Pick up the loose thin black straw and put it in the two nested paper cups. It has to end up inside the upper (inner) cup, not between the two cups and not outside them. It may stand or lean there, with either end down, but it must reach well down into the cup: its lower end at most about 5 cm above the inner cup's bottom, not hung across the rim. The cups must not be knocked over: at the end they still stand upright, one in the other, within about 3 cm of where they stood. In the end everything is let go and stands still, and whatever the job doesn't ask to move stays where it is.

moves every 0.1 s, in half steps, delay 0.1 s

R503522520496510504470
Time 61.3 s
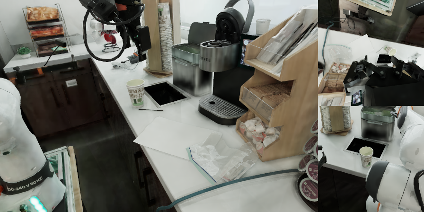C529 R480540402497596529444474579083e372475335

R508544541492520509470
R509542539492518509473
R514554552492520509483
R515558559492522509492
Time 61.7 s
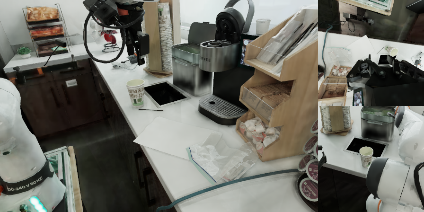C529 R480544405495597525449476583057e374474338

R517562563492526509500
R517570569492526509500
R517572572493526510500
R517572569493526510500
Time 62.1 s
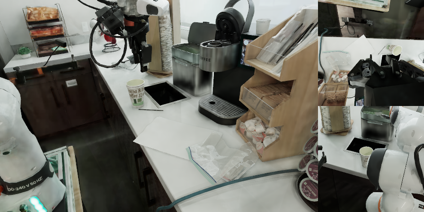C529 R482553413493598521459478589053e381471343

R517572569492528511500
R517572569492528511500
R518568570493526510500
R521568573493526510500
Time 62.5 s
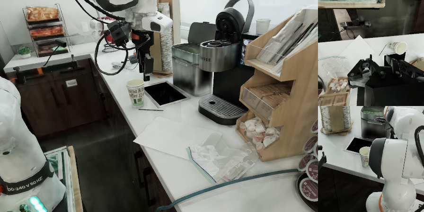C529 R483565422490598517471481594053e390469350

R521568573492526511500
R521568573492526511500
R521572573492526511500
R521574573492528511500
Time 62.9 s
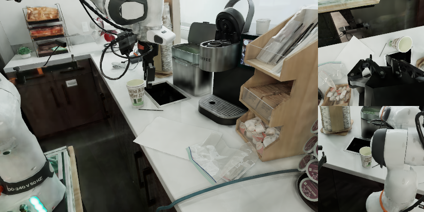C529 R484576430487598514483484597053e400469357

R521574570492526511500
R520576569490526510500
R521578568490526510500
R521578565490526510500
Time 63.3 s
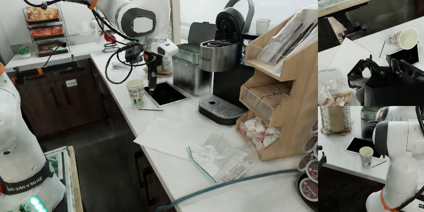C529 R486587439483598511495488599053e411471365

R521578556492524509500
R519574549490522507500
R518566539492520506500
R516554535493518504500
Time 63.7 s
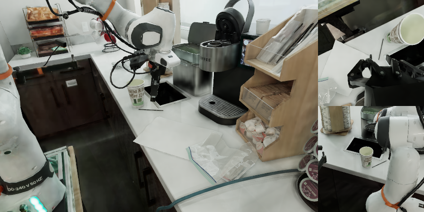C529 R487599445479597509507492599053e421475372

R515542528493514504500
R513534524493514504500
R512528520494514503500
R510524515493514502500
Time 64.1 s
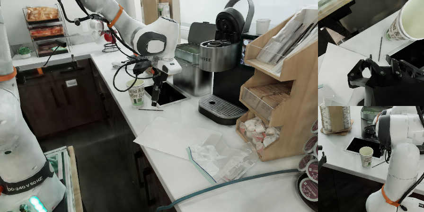C529 R488606448476597508513495599053e427478376

R509520511493514502500
R509520511493512502500
R509520508493512502500
R509518508493510502500
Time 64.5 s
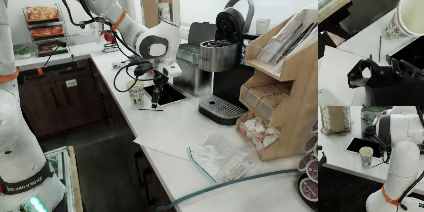C529 R488609449475597507519498598053e429479378

R509512506494508500500
R509506506497506500500
R509502506
R507500504
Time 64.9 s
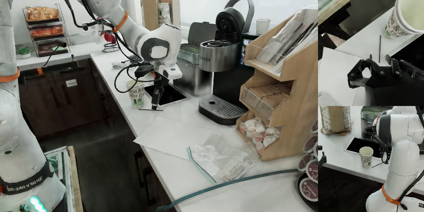C529 R488611450474596507521499598053e431481379

R507500504
R506500503
R504500501
hold
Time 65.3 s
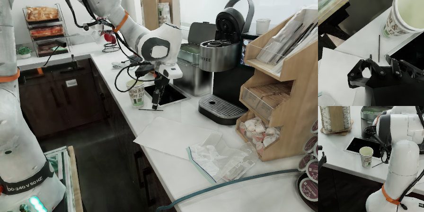C529 R488611450474596507523499597053e431481379

hold
hold
hold
hold
R503510506500500500461
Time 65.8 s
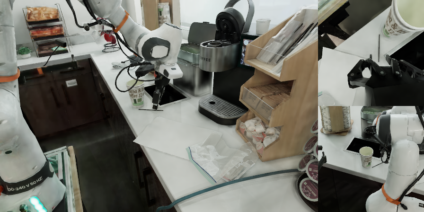C529 R489611450475597506523500597053e431481380

R506520514500500500461
R506530514500500500465
R506536511500500500474
R506536508500500500484
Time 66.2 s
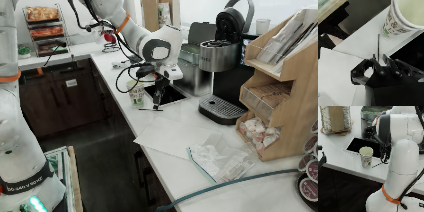C529 R489613451474596506523500597025e432482381

R506534506499500499493
R506524503
R503516503
R500500500500500500500
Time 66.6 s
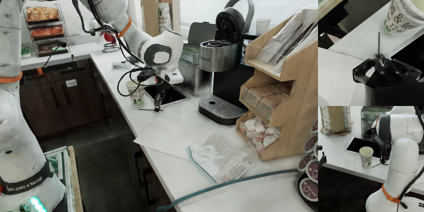C529 R489617452474596505523501597014e435484383

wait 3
R500502500
R500504500501500499500
R500506500
R500506500
R500508500
R500508500
R500508500501500499485
R500508500501500499485
R500506500501500499489
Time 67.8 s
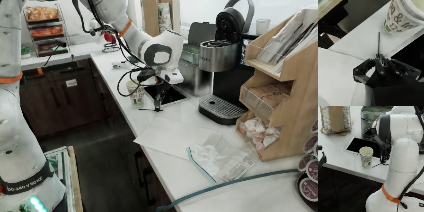C529 R489617452474596505523501597006e435484383

R499504499
R499500499
R499496499
R499496499
R499496499
R499496499
R499496499
R499496499
R497496497
R497496497
R497496497
R497496497
R497496497
R497496497
R497496497
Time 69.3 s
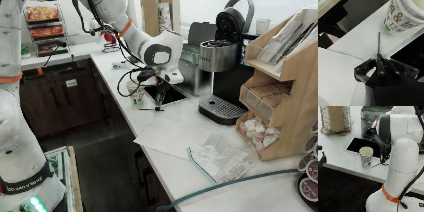C529 R490617452475597505523501597002e434484383

R497496497
R499496499
hold
hold
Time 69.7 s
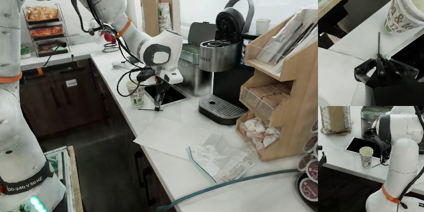C529 R489617451475597505523501597002e434483382

R500492503
R500484503
R508462497491508489497
R515442490483516478497
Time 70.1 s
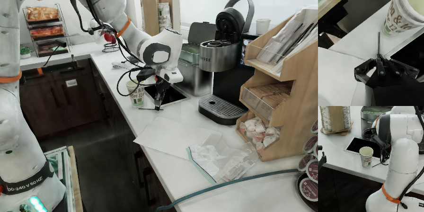C529 R490616452475597506523500597002e433483382

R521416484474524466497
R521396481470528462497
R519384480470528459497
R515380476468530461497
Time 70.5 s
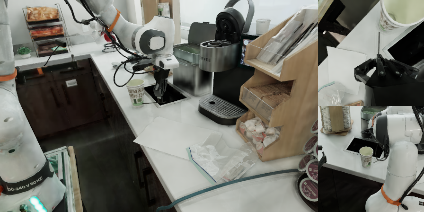C529 R494604451491600497533506594001e426479380

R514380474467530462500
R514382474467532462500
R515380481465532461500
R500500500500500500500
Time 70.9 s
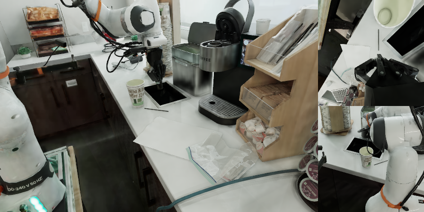C529 R495587448510598483547511588000e418474375

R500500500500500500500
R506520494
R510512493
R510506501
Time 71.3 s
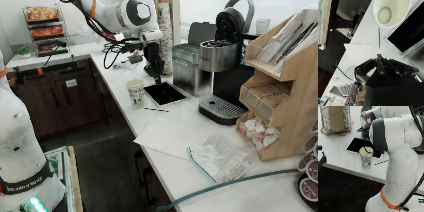C529 R494584447512597481549511586000e416473374

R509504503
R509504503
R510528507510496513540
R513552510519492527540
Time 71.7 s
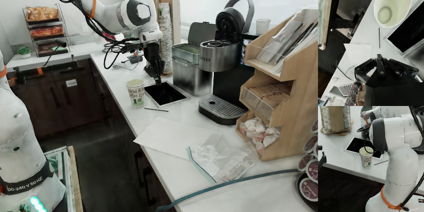C529 R494584447512598481549511587001e416474374

R514580511525490535540
R519596510526490536540
R517586511520492531532
R513578513519492527523
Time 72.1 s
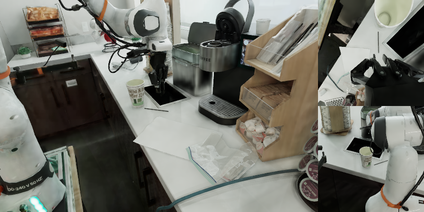C529 R495593448497600493544508589034e420475376

R509566517517492525515
R509556520517494522506
R509546520514494520500
R510540521512494517500
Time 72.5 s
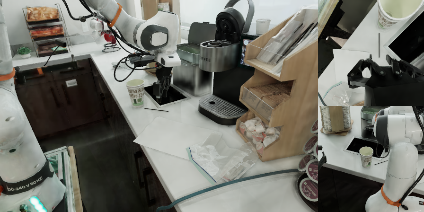C529 R495603447485599501541505591054e426478378

R509532522512494517500
R507528521512494517500
R506526520513496518500
R505524518512496520500
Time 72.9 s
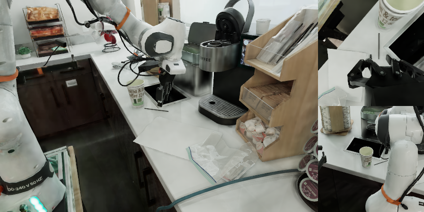C529 R496608448479598506539503592054e430481380

R503522517513494521500
R500518517512494520500
R499512516507496515500
R499506516504496513500
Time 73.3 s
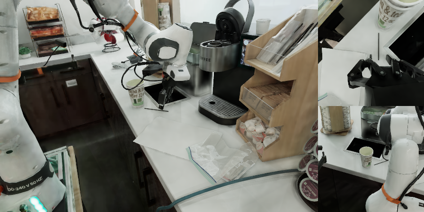C529 R497611448473596511537499593054e434482380

R496502516502496510500
R495498517502498510500
R495498514502498510500
R496500513502498510500
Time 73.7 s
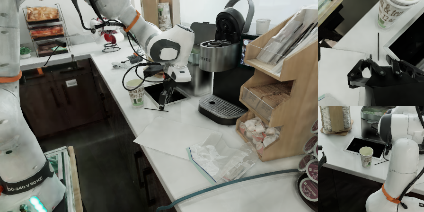C529 R497611449472595512537499593054e435483381

R499500510502498507500
R502502507
R501502504
hold
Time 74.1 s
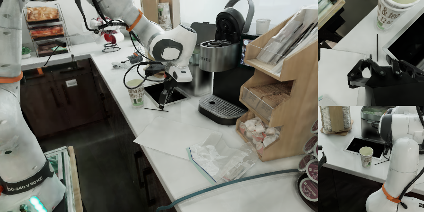C529 R497611450468594512536500593054e436484381

hold
hold
hold
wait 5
R494510497499500499460
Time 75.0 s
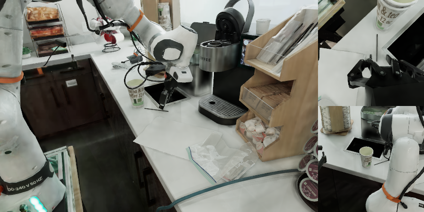C529 R497611450468594512536500593054e437485382

R489520497499500499460
R490528496499500499463
R491532497499500499473
R496532499500502497482
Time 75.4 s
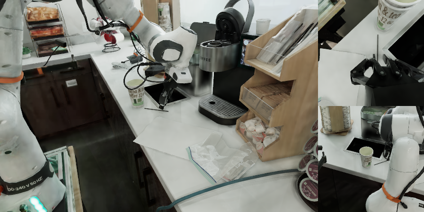C529 R496613450467594512536501593026e437485382

R500528500500502497492
R501524501
R503522503
R503522503
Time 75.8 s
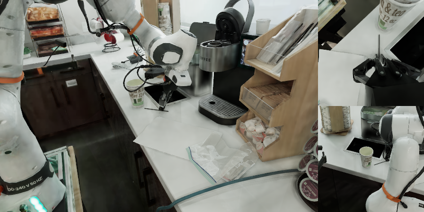C529 R495615449466593511536502593013e438486382

R503522503
R503522503
R503520503
R503518503501500496486
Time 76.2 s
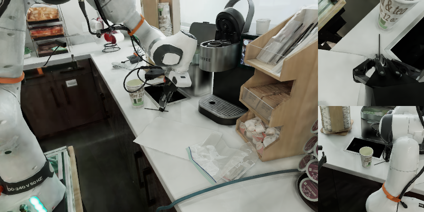C529 R495616449466593511536502593013e438486383

R503516503503500494486
R503514503503500494490
R501510501
R499502499
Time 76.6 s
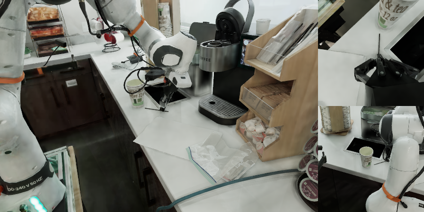C529 R495616450467594512536501593001e438486383

R497494497
R497494497
R497494497
R497494497
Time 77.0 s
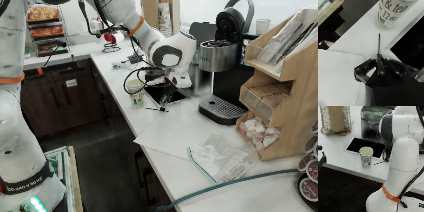C529 R495616450468594513536500593001e438486383

R497494497
R497494497
R497494497
R497494497
R497494497
R500494497
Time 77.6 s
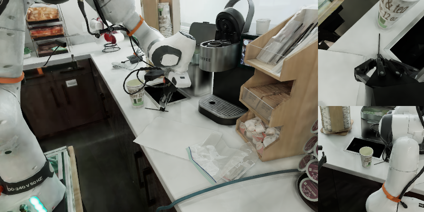C529 R495616450468594513536500593001e438486382

R501494499
R503494497
R503496497
hold
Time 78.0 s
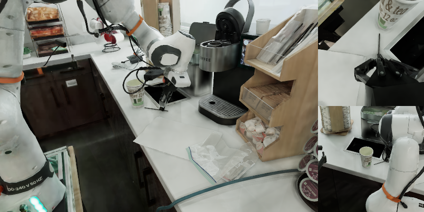C529 R495616450468594513536499593001e437485382

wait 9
R500494497
R501486496
R507452490491504486498
R512420484485508469498
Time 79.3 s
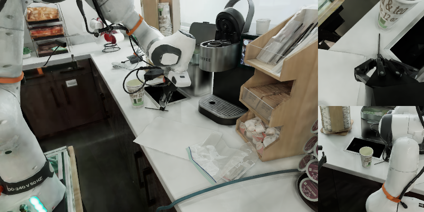C529 R495615449469594512536500593001e436484382

R512378481478514462498
R508348483475518457498
R500334486475522457498
R490330485474524461498
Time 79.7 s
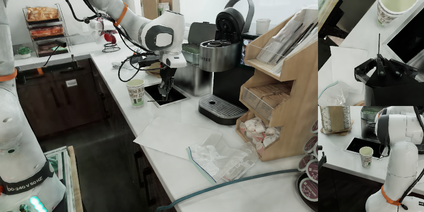C529 R499599447487599502540504591001e427478378

R470336493473526462498
R456344505473526462498
R435362529473526462498
R417376551471524464498
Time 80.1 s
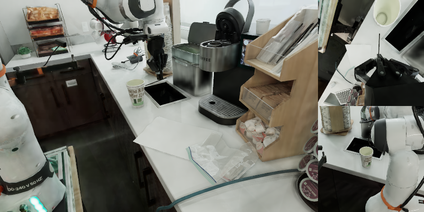C529 R495574446506599488552507585001e413472370

R420410559474522466498
R434442556480518472498
R457466547483516478498
R472480537486514483498
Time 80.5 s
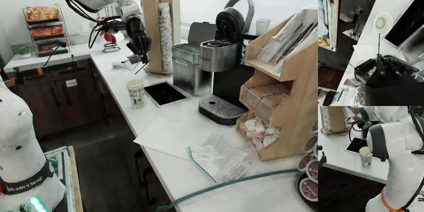C529 R481560453521594474561508579001e407471369

R485488533489510489498
R489492534490510490498
R491496536490510490498
R491498536491508489498
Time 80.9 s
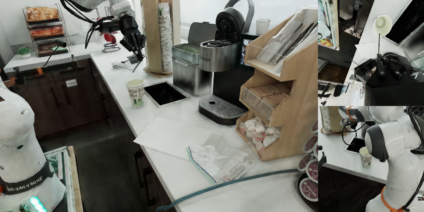C529 R477557454527591467565508575001e407471371

R488498536491508489498
R488498536491508492498
R486498534491508492498
R489498534493506493498
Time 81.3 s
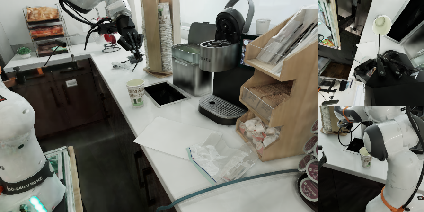C529 R475556456531587462568507573001e407472374

R495502531494504494498
R499504527
R502504524
R502504521
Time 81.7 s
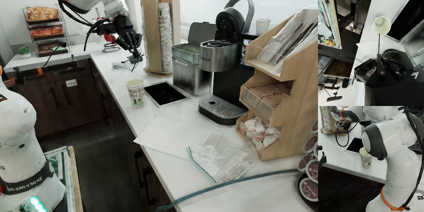C529 R474555457533585460570507571001e408472376

R500504523
R500504520
R502504516
R503502508
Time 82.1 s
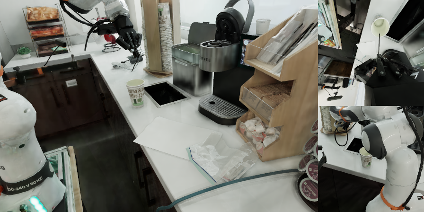C529 R474556460533585459570507571001e409473378

hold
hold
R501498496
R499498496
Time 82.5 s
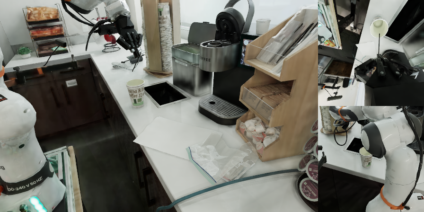C529 R474556461532585459570507571001e410474379

R499500496
R499500496
R499500496
R499500496
R499500496
R499500496
R487514502491506489498
R475528506483512478498
R468556513474518469498
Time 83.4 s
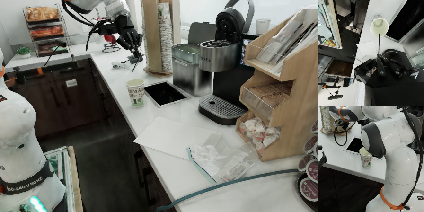C529 R474556460534584457572507570001e410474380

R466580523470520465498
R478594529470522462498
R488598530470522462498
R495598531480516475500
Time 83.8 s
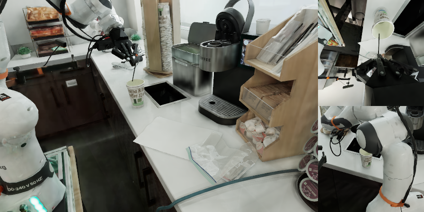C529 R469565460543570442578503562000e412478389

R498598531488512486500
R500588525496508493500
R502576521499504496500
R503558523
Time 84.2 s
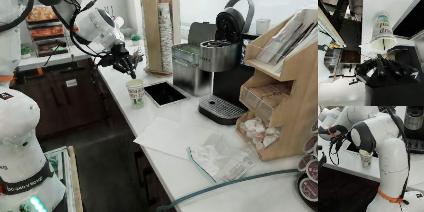C529 R467580461544562435582502557000e416486400

R502548524
R502534524
R503524523
R505516521504498499518
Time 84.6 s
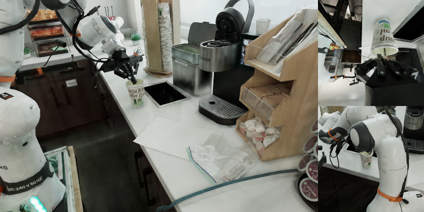C529 R467585461544561434582502557000e417488403

R505512521504498499518
R505492518503500497514
R502472513501500499505
R499434510500500500531
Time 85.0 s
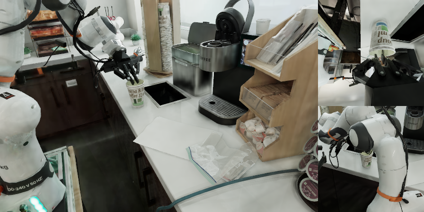C529 R468586464545561435582500557017e416489404

R494402506500500500532
R492382500496500501540
R489374497494498503540
R487394496496498504540
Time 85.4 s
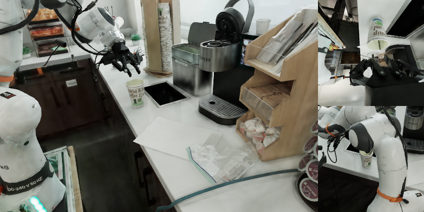C529 R468575467546562436582497557043e415487403

R487416493494498506536
R490448487494500506527
R493470485493500507518
R494484483493500507509
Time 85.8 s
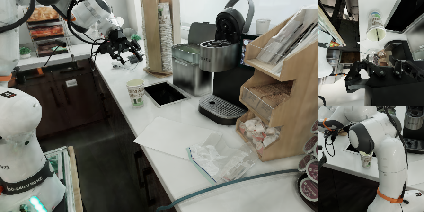C529 R467564468547562437582496557079e413485401

R494490483493500507500
R491490483494500506500
R491490483494500506500
R491492486494500506500
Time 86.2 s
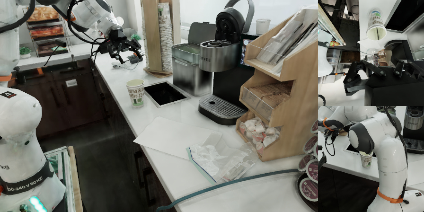C529 R467563468546561436582497557083e413485401

R493492490
R494494494
R497496497
hold
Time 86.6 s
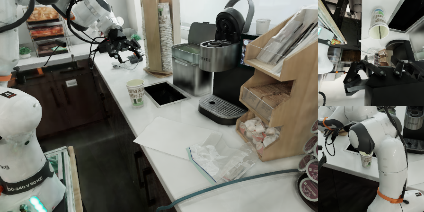C529 R466562466545561435582501557083e413485400

hold
hold
hold
hold
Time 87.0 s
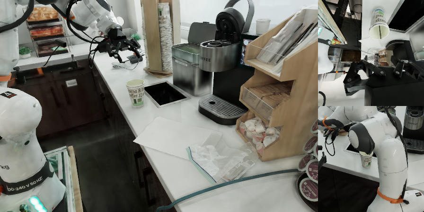C529 R466562466545561435582501557083e413485400

hold
hold
hold
hold
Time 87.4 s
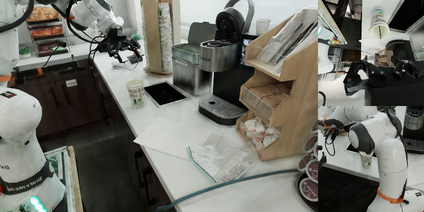C529 R466562466545561435582501557083e413485400

hold
hold
hold
hold
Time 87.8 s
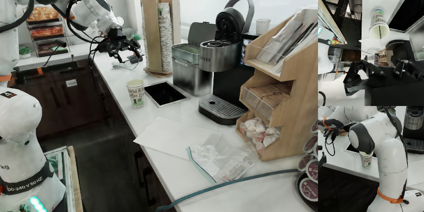C529 R466562466545561435582501557083e413485400

hold
done
